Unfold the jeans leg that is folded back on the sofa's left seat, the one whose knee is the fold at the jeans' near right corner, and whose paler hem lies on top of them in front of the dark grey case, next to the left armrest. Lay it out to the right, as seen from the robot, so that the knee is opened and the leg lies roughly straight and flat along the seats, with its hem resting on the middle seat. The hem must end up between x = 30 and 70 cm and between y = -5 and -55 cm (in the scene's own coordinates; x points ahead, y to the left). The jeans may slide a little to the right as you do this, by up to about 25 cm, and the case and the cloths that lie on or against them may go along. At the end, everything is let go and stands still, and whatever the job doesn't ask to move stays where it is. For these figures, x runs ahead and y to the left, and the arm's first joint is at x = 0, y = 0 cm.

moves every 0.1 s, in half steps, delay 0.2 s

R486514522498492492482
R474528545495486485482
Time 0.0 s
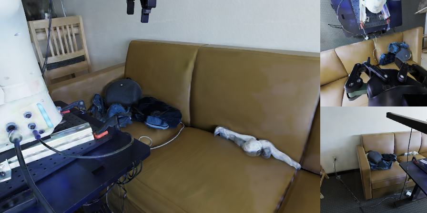C527 R483512427477596515448474581089e395410368

R472530548495484482485
R462534556494482480500
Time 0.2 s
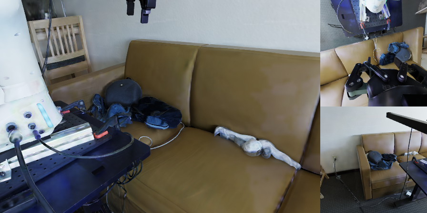C527 R483513429478596515446475581081e395410368

R461534558493480477500
R457536560493480474500
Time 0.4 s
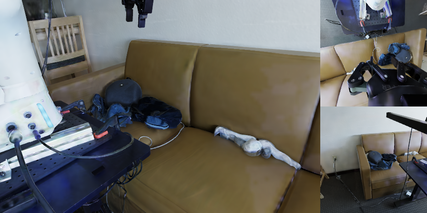C527 R480516433480597513441478578071e395410369

R467526545492486479500
R466528547492484479500
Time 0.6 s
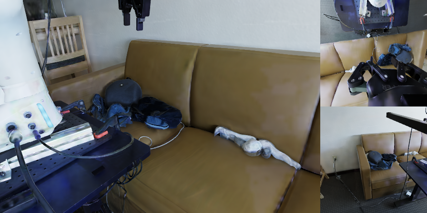C527 R477519438484598510436482575071e395410369

R466530550492482479500
R463536559493480477500
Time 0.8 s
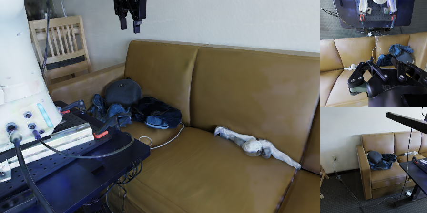C527 R474521443489599507431487572071e394410369

R469530549493484481500
R470534552493484481500
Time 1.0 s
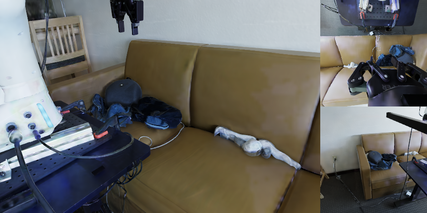C527 R472523447493600505427491568071e394410370

R469538556492482483500
R465544566490480482500
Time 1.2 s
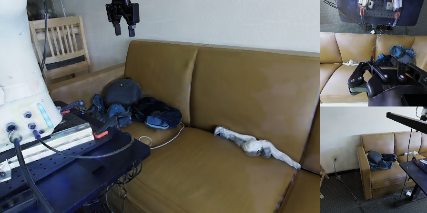C527 R468526451497600504423495564071e394410371

R473538554491484485500
R471540557492484486500
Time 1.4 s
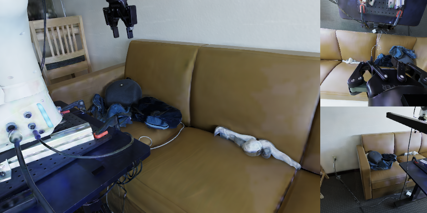C527 R466528455501600502420500560071e395409373

R471542560492482486500
R466546568492480486500
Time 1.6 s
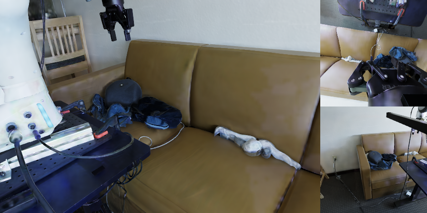C527 R462531459505600500417504556071e396408376

R473538558493484489500
R471538564492482490500
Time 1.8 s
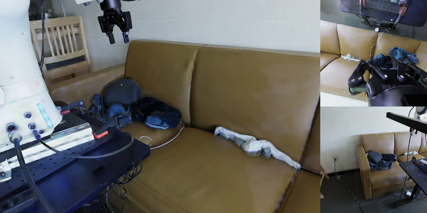C527 R460534463508600499415507552071e398408379

R472538570492482490500
R468542581492480490500
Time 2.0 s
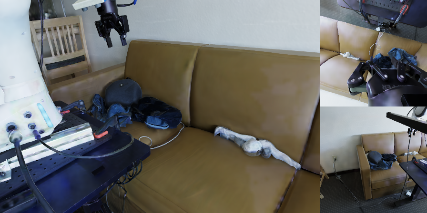C527 R456537467511599497412511547071e399408383

R474536571494484494500
R470540573496484495500
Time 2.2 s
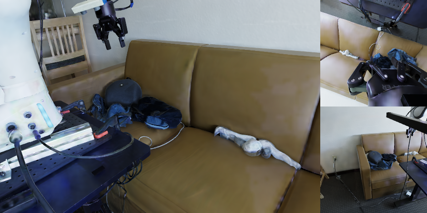C527 R454540471513599496410514542071e401407386

R471542576496482495500
R465546582496480495500
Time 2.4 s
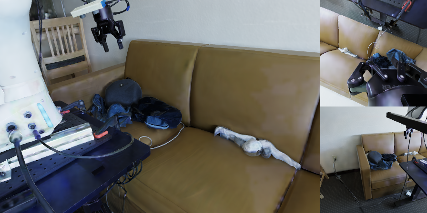C527 R451542475515599495408516537071e403407391

R469538571496486495500
R466540573497486498500
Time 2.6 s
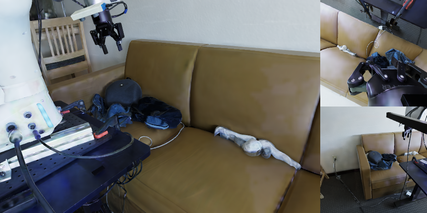C527 R448545479517598495407517532071e406408396

R464542576498484499500
R459546583498480499500
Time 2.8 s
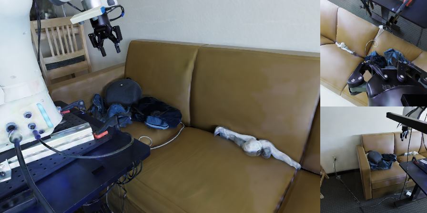C527 R445548484518598495406519527071e408408400

R467540571498486499500
R466542573498486499500
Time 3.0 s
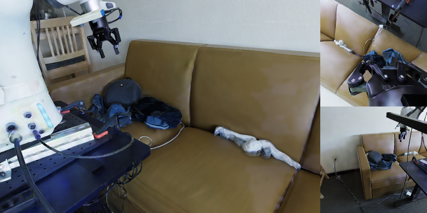C527 R442551488518598495404519522071e410409405

R464544576500484500500
R456548584500480500500
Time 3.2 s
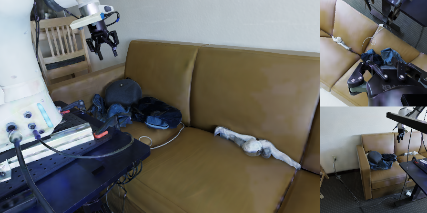C527 R439554492519598495403519518071e413411409

R464542572500484500500
R461544572500484500500
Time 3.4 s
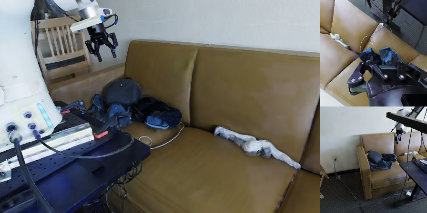C527 R436556497519598495403519513071e414412414

R461548577502484501500
R455552583502482501500
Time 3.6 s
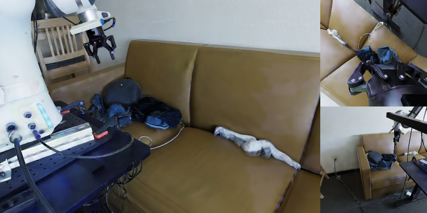C527 R433559501519598496402519508071e416414418

R464544572502486501500
R461546572501484503500
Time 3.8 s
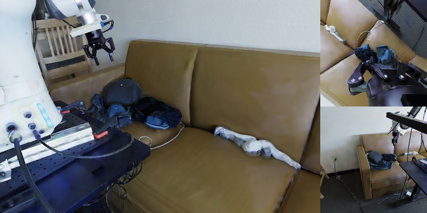C527 R430562505519598497402519503071e417417423

R462548575502484501500
R458554582502480501500
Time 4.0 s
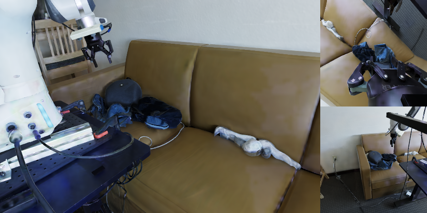C527 R427565509518598497402518499071e419419427

R465546570502484501500
R464550572502484501500
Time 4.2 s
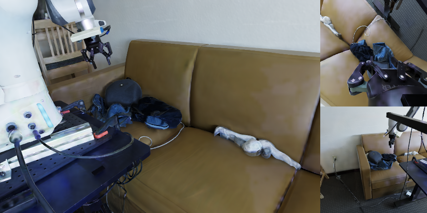C527 R424568513517598498402517495071e419422431

R463554574503482502500
R459558580503480502500
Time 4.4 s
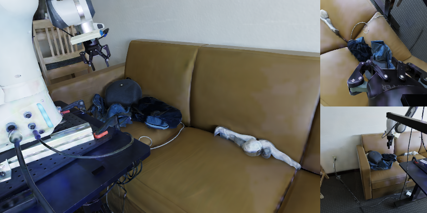C527 R420572517517599499402517491071e420425436

R468550570503482502500
R469554571504482500500
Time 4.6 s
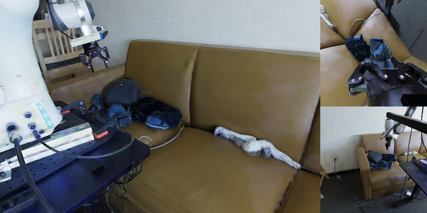C527 R417575521516599500402516487071e420428439

R469556575504480500500
R464562579504478500500
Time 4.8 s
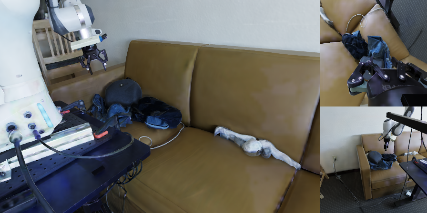C527 R413579525515599500403515483071e420432443

R471554569503480499500
R469558571504480500500
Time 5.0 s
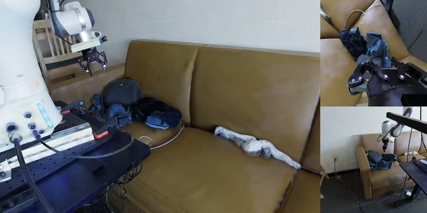C527 R411582529514599502403515480071e420435447

R468562572504480500500
R465568577507480500500
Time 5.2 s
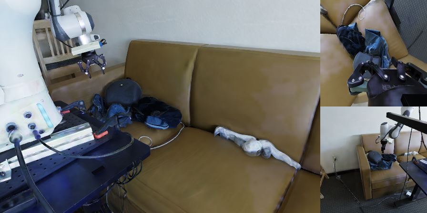C527 R408586532514599502404514476071e420440450

R473558568506482499500
R472562567507482500500
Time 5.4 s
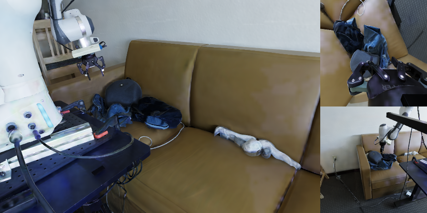C527 R405590536513599504405514472071e419444453

R471566572507482500500
R468572577510482499500
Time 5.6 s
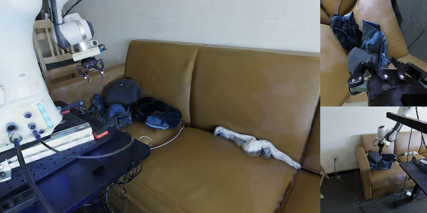C527 R402594539512599505406513469071e418448456

R474562567508484498500
R472566567510484499500
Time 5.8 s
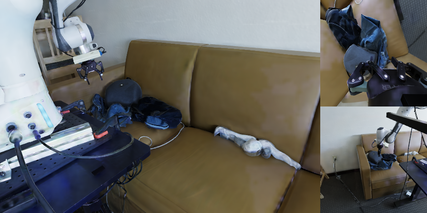C527 R400598543512599506407513466071e417453459

R472570570512484500500
R469576575513482499500
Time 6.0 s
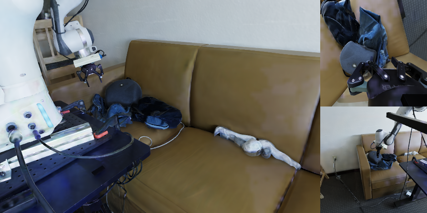C527 R397603546511599508408513463071e416458461

R477564566513486499500
R474568567513486499500
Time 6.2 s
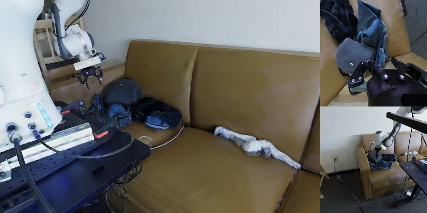C527 R395607549510599510409513461071e415462463

R475564565513486499500
R475562565513486499500
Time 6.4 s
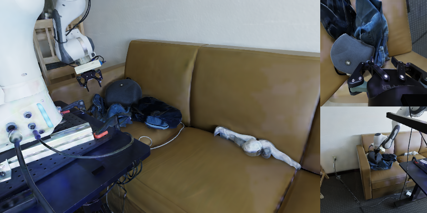C527 R392612552510599512410514459071e413468465

R479558560513486499500
R486544552511490498500
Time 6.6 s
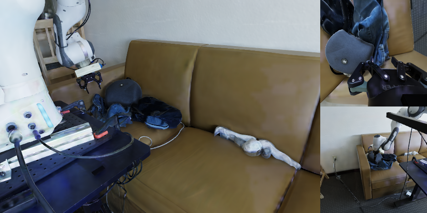C527 R390616555509599514411514457071e412473466

R489536547511490498500
R491530544511492498500
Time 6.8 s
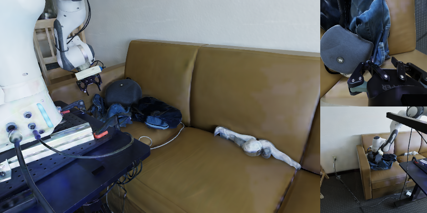C527 R389620557508598516412515455071e411477467

R493526541510492499500
R493524538508492498500
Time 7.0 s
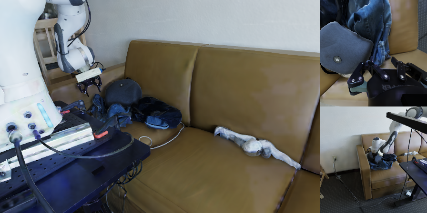C527 R388623559508598518412515455071e410481468

R495522535508492498500
R493520533508492498500
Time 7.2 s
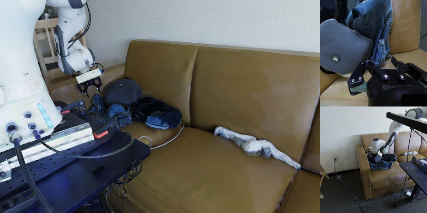C527 R387624560507598519412515454071e409483468

R493520533508492498500
R494518532508492498500
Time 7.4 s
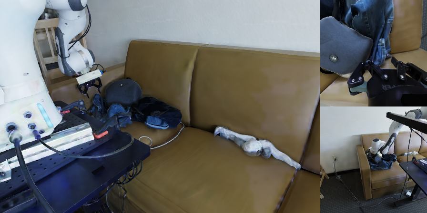C527 R386625561507598519413516454071e409485468

R496514528507494497500
R498510525507494497500
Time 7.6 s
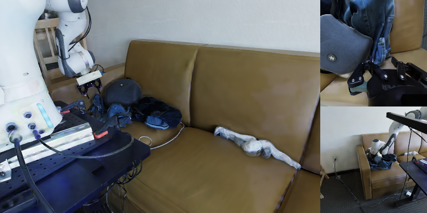C527 R386627562507598520413516454071e409486468

R499506523507494497500
R501504522507494497500
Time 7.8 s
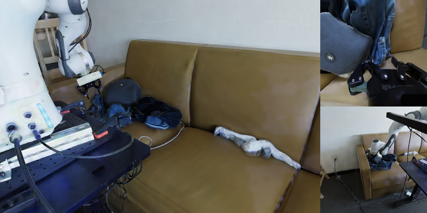C527 R385628563507598521413516453071e408488468

R502502520505494496500
R503502518505494496500
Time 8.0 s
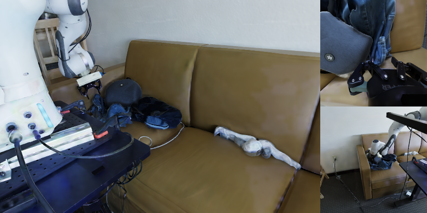C527 R385628563506598521413516453071e408488468

R502502515504496498500
R500502512
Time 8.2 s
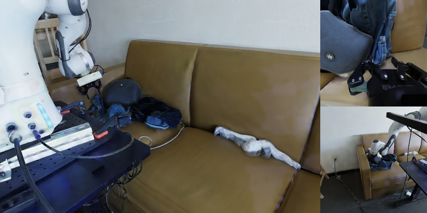C527 R385628564507597522413517453071e408489468

R500502507
hold
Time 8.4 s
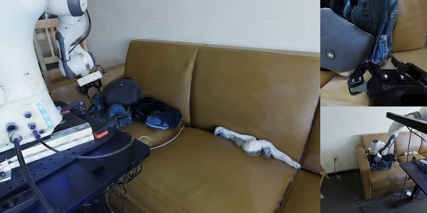C527 R385628565507597523414518452071e407489468

hold
hold
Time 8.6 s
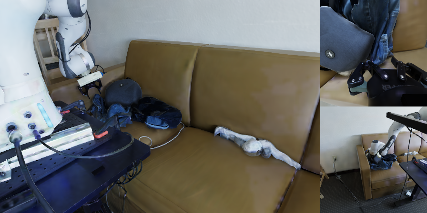C527 R385628566507597523414518452071e407490468

hold
hold
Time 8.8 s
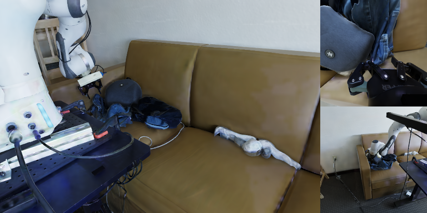C527 R386628566507597523414518452071e407491468

R498520499
R496540500
R494560501
R493570503
R494556506
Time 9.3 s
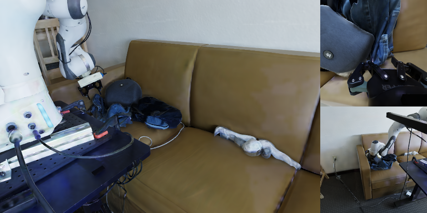C527 R385631566507597523414518452071e407493468

R496548507
R498540511
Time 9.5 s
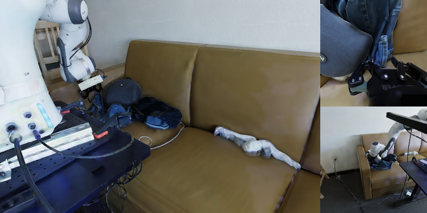C527 R385635565507597523415518451071e406497468

R498536511
R499532509
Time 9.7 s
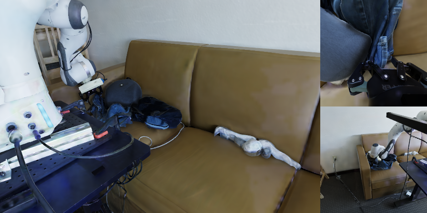C527 R385639565508597523415518451071e406501467

R497522508
R498520506
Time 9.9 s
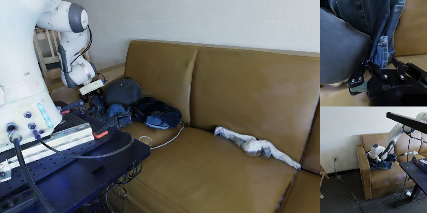C527 R385642565508597523415519451071e406504467

R497518505
R498520503
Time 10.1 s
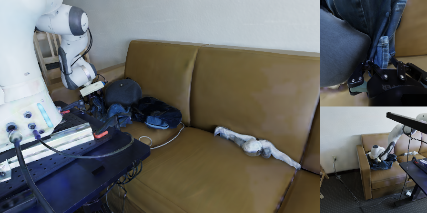C527 R385643565508597524415519451071e405506466

R497522501
R497522501
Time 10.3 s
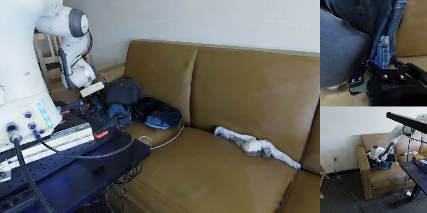C527 R385644566508597524415519451071e405508466

R497516501
R499510502
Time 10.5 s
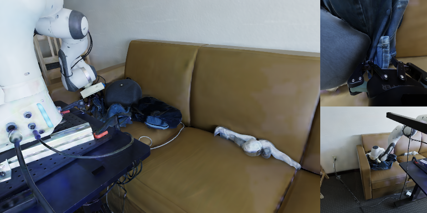C527 R385646566507597524415519451071e405509465

R499504502497504501460
R500504500497504501460
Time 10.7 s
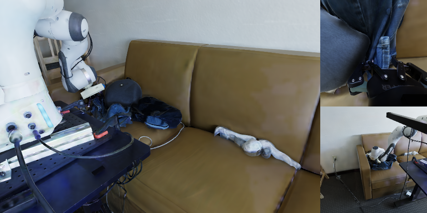C527 R385647566507597525415519451071e405511465

R499502497497504501460
R499502497497504501460
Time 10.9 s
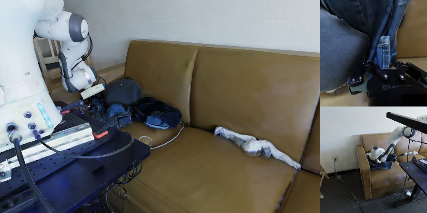C527 R385647566507597525415519451063e404511465

R499502497497502501460
R499502497497502501460
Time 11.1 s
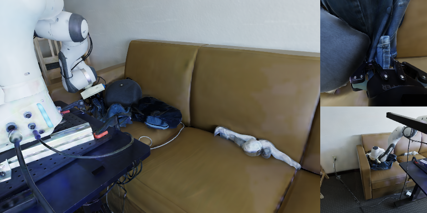C527 R385647566507597525415519451053e404511465

R499502497497502501460
hold
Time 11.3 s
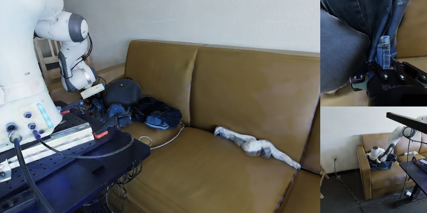C527 R385647566507597524415519451053e404512465

hold
hold
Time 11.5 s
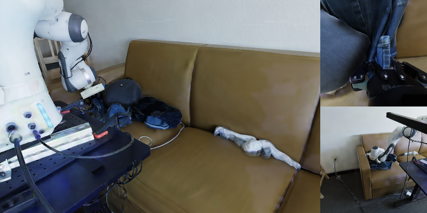C527 R385647566507597524414518452053e404512465

hold
hold
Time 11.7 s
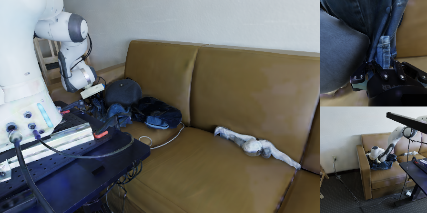C527 R385647566507597524414518452053e404512465

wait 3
R502478494500500504490
R502454489502502508490
R506416480503504514490
R509380470504506519490
R523352453505510522490
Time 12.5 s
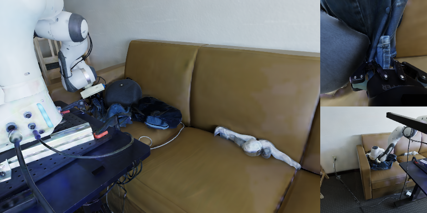C527 R385646566506597524414517452052e405510465

R533338433504512524490
R528372433501508517490
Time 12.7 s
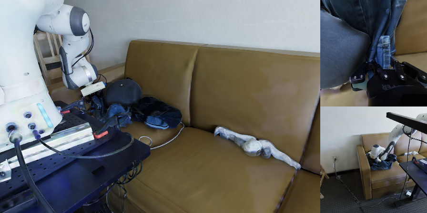C527 R385641567502597526413514453052e408504467

R536376416498508518490
R541376405498508518490
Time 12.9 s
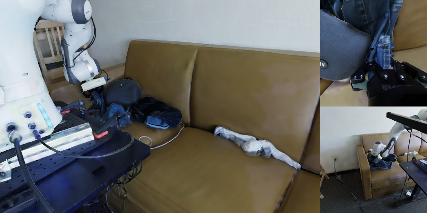C527 R387632566497596528411510456052e412494468

R551372393501510522490
R542396408499508516490
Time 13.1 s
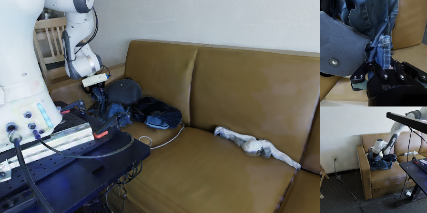C527 R390625563494596528410507457052e416485467

R549394401499506516490
R552394396500506519490
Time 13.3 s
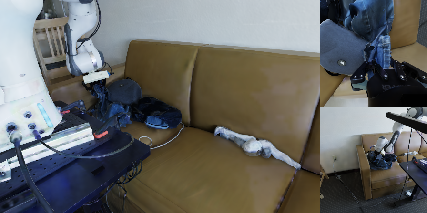C527 R394618559490595529409503459052e421477466

R562386388503504521490
R550408406502502515490
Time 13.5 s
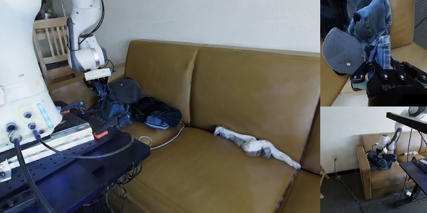C527 R398613554487595529408499462052e426471463

R558408402502502515490
R560408398504502517490
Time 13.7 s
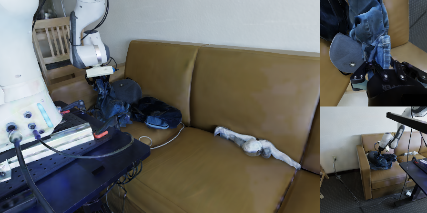C527 R402608550483594529407494464052e433465460

R560412398505500518490
R565416397506500516490
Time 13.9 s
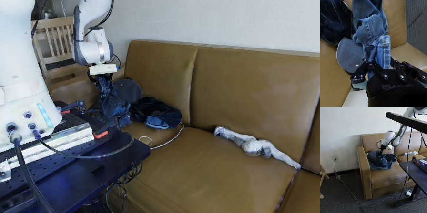C527 R407603545480593530407491465052e440461455

R558426402508500514490
R554434404508500514490
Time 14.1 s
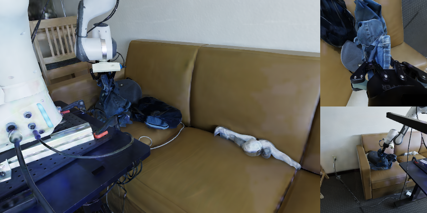C527 R413598540476592531407487466052e448458449

R548438405509500513490
R547444407509500513490
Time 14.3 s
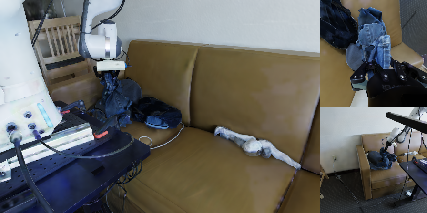C527 R419595535472590532407483467052e456456442

R550450406507500511490
R550456406507498511490
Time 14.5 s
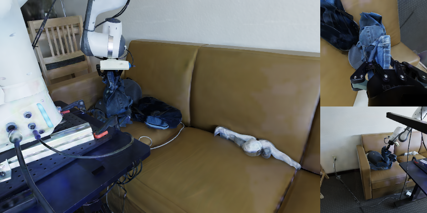C527 R424592531469589534407480468052e463455435

R546464408507498511490
R545474410509498513490
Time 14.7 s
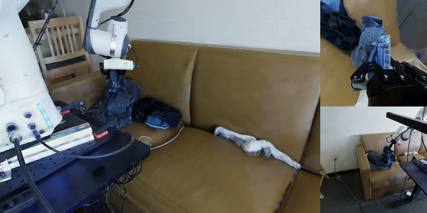C527 R430589526467587536408478468052e468455426

R543480414510498514490
R538484418510498514490
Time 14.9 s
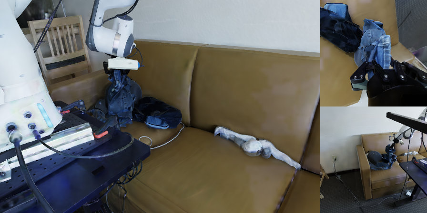C527 R436587521465586538408476469051e474455417

R537492419510498514490
R539498420512498515490
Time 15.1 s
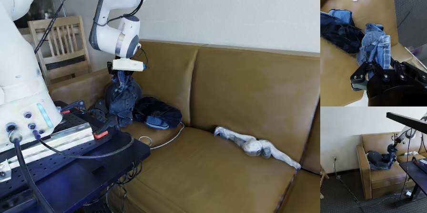C527 R442586516463584540409474469051e478457408

R534500424512498515490
R533506429512500515490
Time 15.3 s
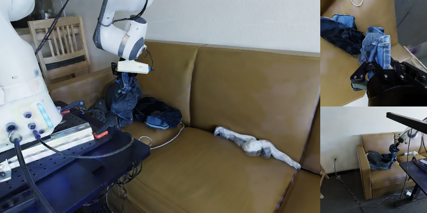C527 R447586510461582542409472469051e482461398

R532510430514500516490
R531512437513500513490
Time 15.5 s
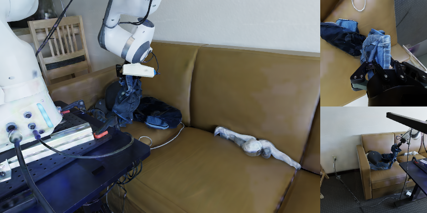C527 R453587505458580544410470469051e484465389

R532518442515500514490
R536522447515502514490
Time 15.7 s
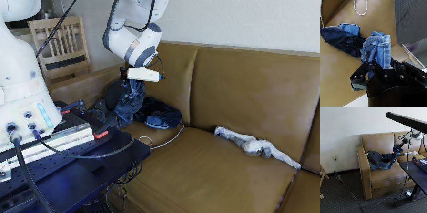C527 R458589500456577546411468469051e485470380

R535526451513502513490
R536530454513502513490
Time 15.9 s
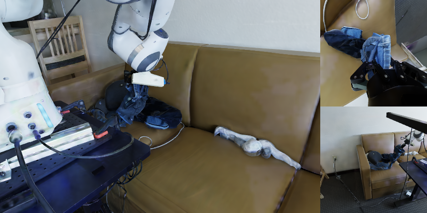C527 R462591495454575548411466468051e485475372

R535536456513502513490
R534538458514500511490
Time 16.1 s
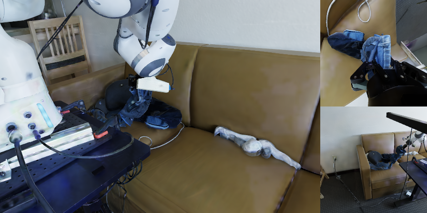C527 R467594491453572551412465468051e484480365

R534546458514500511490
R534550458514502511490
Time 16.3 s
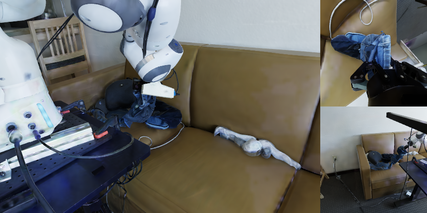C527 R472597487451569553413463468051e483485359

R533552459514502511490
R535554460515502510490e484552473
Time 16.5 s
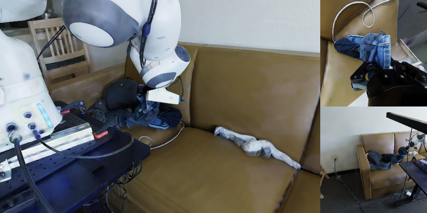C527 R476600483450566556414462467051e481491355

R535554460515500510490e488546485
R536554461512500507490
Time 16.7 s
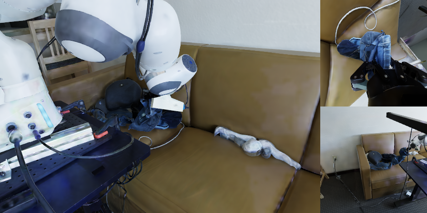C527 R480605480449563559414460467051e480496352

R540554459509498508490
R541556457509498508490
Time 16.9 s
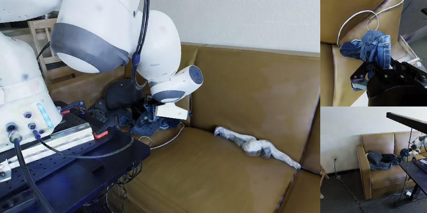C527 R484609477448558562415459466051e478500350

R542556456509498508490e503526518
R547558452507496507490e511516528
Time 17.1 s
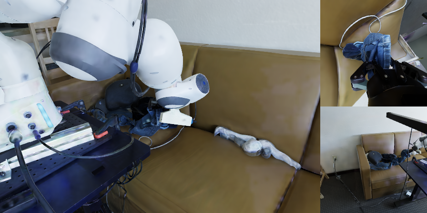C527 R487613474446556563416458465051e478504350

R552560448505494503490
R554556452502492501490
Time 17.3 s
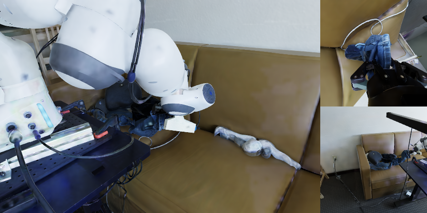C527 R490617471445551566417457464049e477507351

R560556450498490499490e522504554
R563558445497488498490e526500564
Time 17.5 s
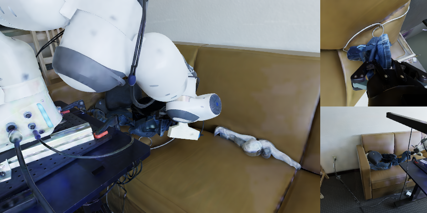C527 R494622468444549567418456463048e477509352

R561552444494488494490
R570550442493484493490
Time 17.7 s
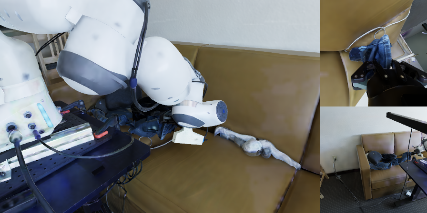C527 R497625465442546567419456461047e478511355

R573548437492480490490e525504580
R564542444493484493490e522498578
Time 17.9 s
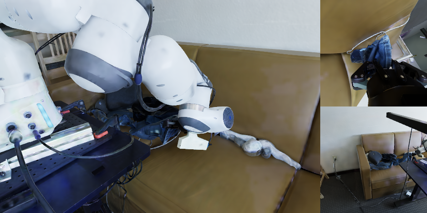C527 R501629462441546566420456459046e479512359

R570548438490482489490
R574546436490480486490
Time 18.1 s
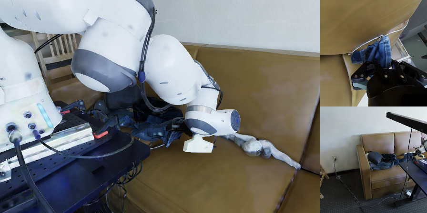C527 R504632459439546564421457456046e480513363

R567540443489484488490
R568540441488486485490e508510569
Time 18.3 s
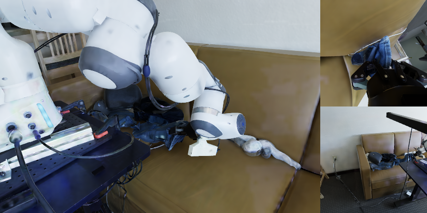C527 R507634456437546562423457453046e481515368

R566542437486488484490e507506564
R567538436486488481490
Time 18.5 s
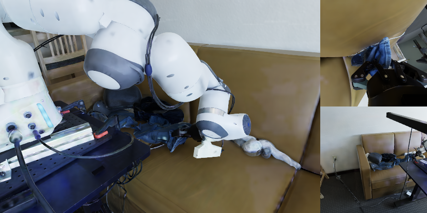C527 R509636455435547560424458450046e482516372

R565530442484488480490
R563524445485490483490
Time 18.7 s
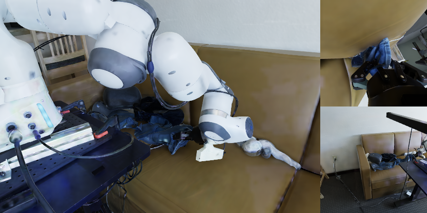C527 R511639453434548558425459449046e482518376

R559522445485492483490e504494538
R555524443485492483490e505492536
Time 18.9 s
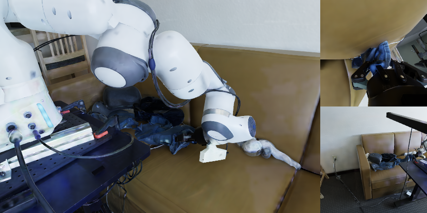C527 R513640452434550556425461447046e482519379

R555522443483492482490
R557518444483492482490
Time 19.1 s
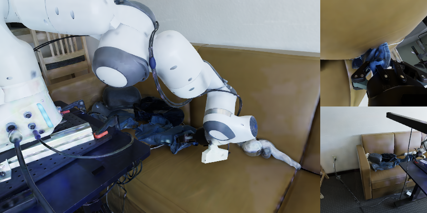C527 R514642451434551555425461446046e482519381

R560516446481492481490
R561516444483494482490
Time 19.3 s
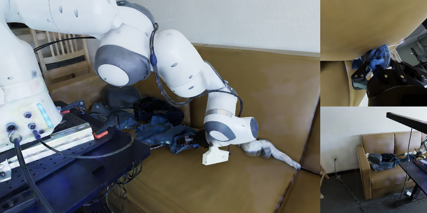C527 R514643450434552554425462445046e482520383

R558514446485496483490
R555514447484496485490e505488518
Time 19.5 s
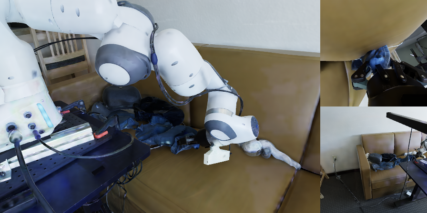C527 R515643450434553553426462444046e482520384

R552514448485498486490e505488515
R551512449484498485490
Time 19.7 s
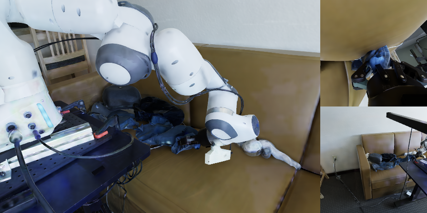C527 R515643449434554552426463444046e481520385

R551510449484498485490
R551510449484498485490
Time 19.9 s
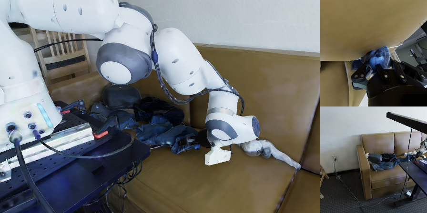C527 R516644449434553552426463444046e481520386

R550510451484498485490
R550508451484498485490
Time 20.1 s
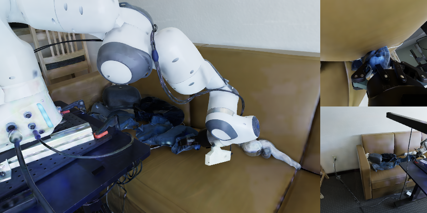C527 R516644449434553552426463444046e481520386

R550508451484498485522
R550508451484498485522
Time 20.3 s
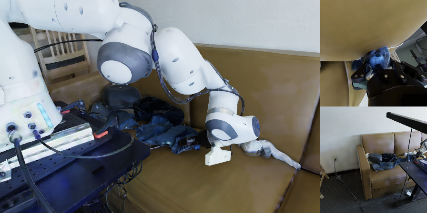C527 R516644449434554552426463444046e481520386

R550508451484498485522
R542506456486498489516
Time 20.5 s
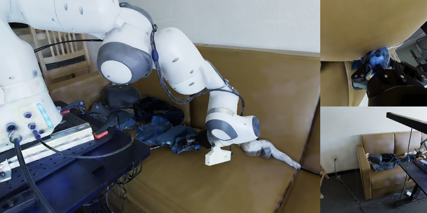C527 R516644449434554552426463444049e481520386

R518498478490496496506
R496500500494496498500
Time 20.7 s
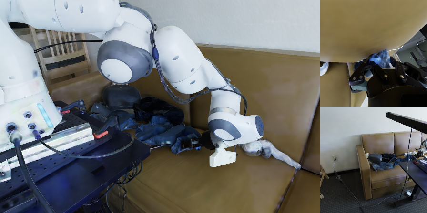C527 R521645444437559551424465446065e482520386

R483504508496496502500
R480504509
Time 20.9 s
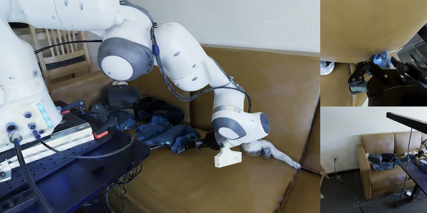C527 R524645442438561549423466446068e482519386

R485502502
R492500497
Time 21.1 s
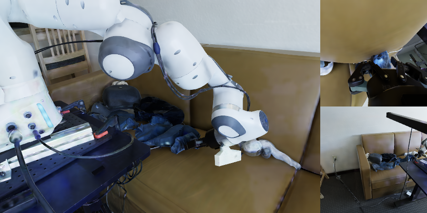C527 R523645443438562548424465445067e482519387

R497498493
R500496496
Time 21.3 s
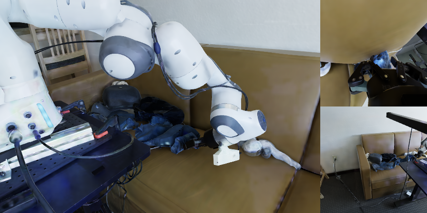C527 R522645443437562547425465445067e482519388

R516478482499506497500
R534462469498508492500
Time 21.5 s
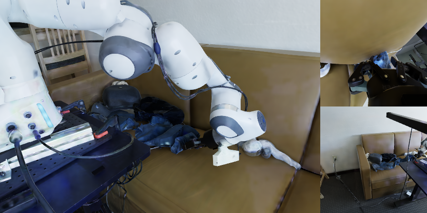C527 R522646443437562547424464445067e482518387

R542434460497508486500
R543414454496508483500
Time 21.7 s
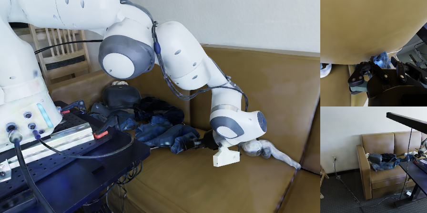C527 R523645442438563547423465447067e483517386

R529394462495506482500
R514382471494504484500e518328460
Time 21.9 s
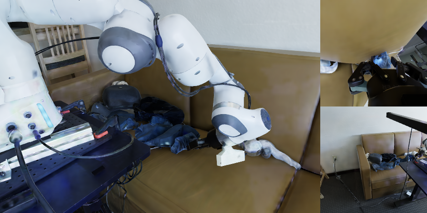C527 R528642438443566549420467450067e484512383

R496386483494502487500e508336472
R485394493496502488500
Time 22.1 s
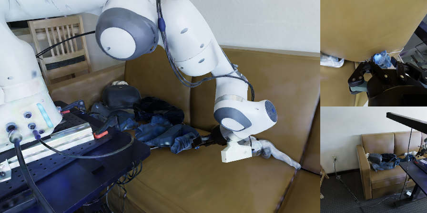C527 R532636435447569549417471452067e486503379

R481426497495502492500
R479456499
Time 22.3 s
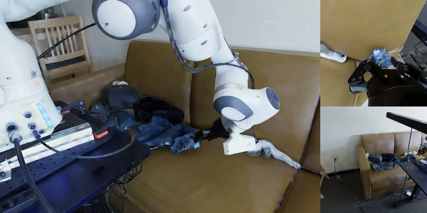C527 R534628433450572548416473453067e487492376

R483480501
R491492504
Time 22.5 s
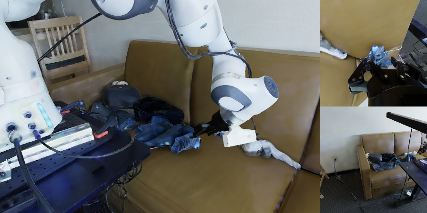C527 R533622433452574547415475453067e487485376

R496496507
R503496507
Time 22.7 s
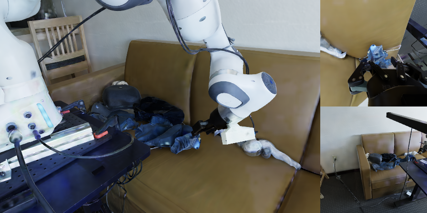C527 R531621432452575546415474453067e487482375

R506496506
R507496504
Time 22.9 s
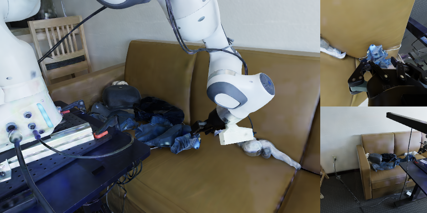C527 R530621433452574547415474454067e487481375

R505498503
hold
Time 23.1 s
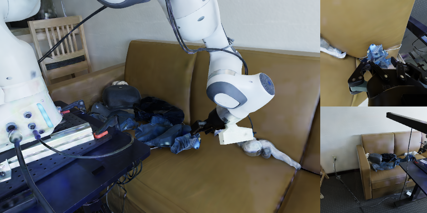C527 R531621433453574547415474455067e487481375

hold
hold
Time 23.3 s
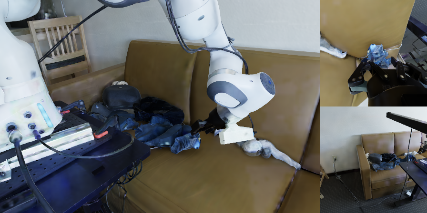C527 R531620433453574547414474455067e487481375

hold
hold
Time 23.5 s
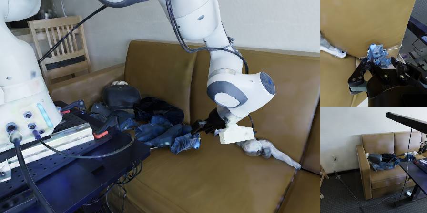C527 R531620433453574547415475455067e487481375

hold
hold
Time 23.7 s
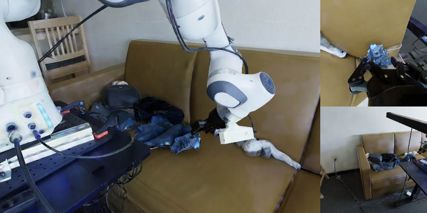C527 R531620433453574547415475454067e487481376

hold
hold
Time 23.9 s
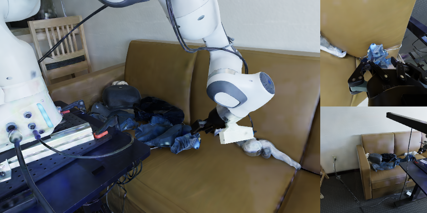C527 R531620433453574547415475454067e487481376

hold
hold
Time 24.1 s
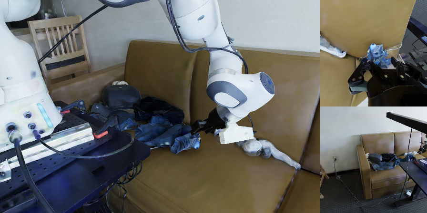C527 R531620433453574547415475454067e487481376

hold
hold
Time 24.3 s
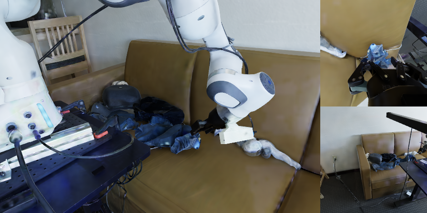C527 R531620433453574547415475454067e487481376

hold
hold
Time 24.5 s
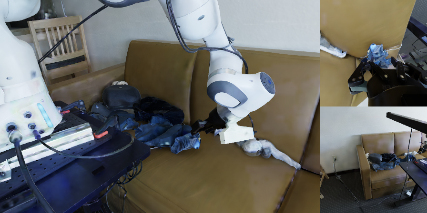C527 R531620433453574547415475454067e487481376

hold
hold
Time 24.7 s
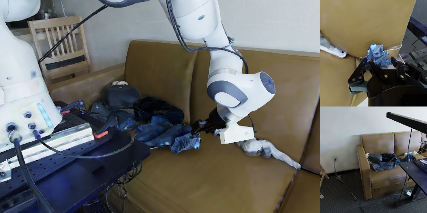C527 R531620433453575547415475454067e487481376

hold
hold
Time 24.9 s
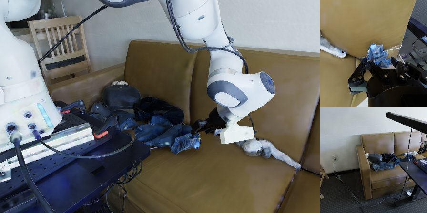C527 R531620433453575547415475454067e487481376

done
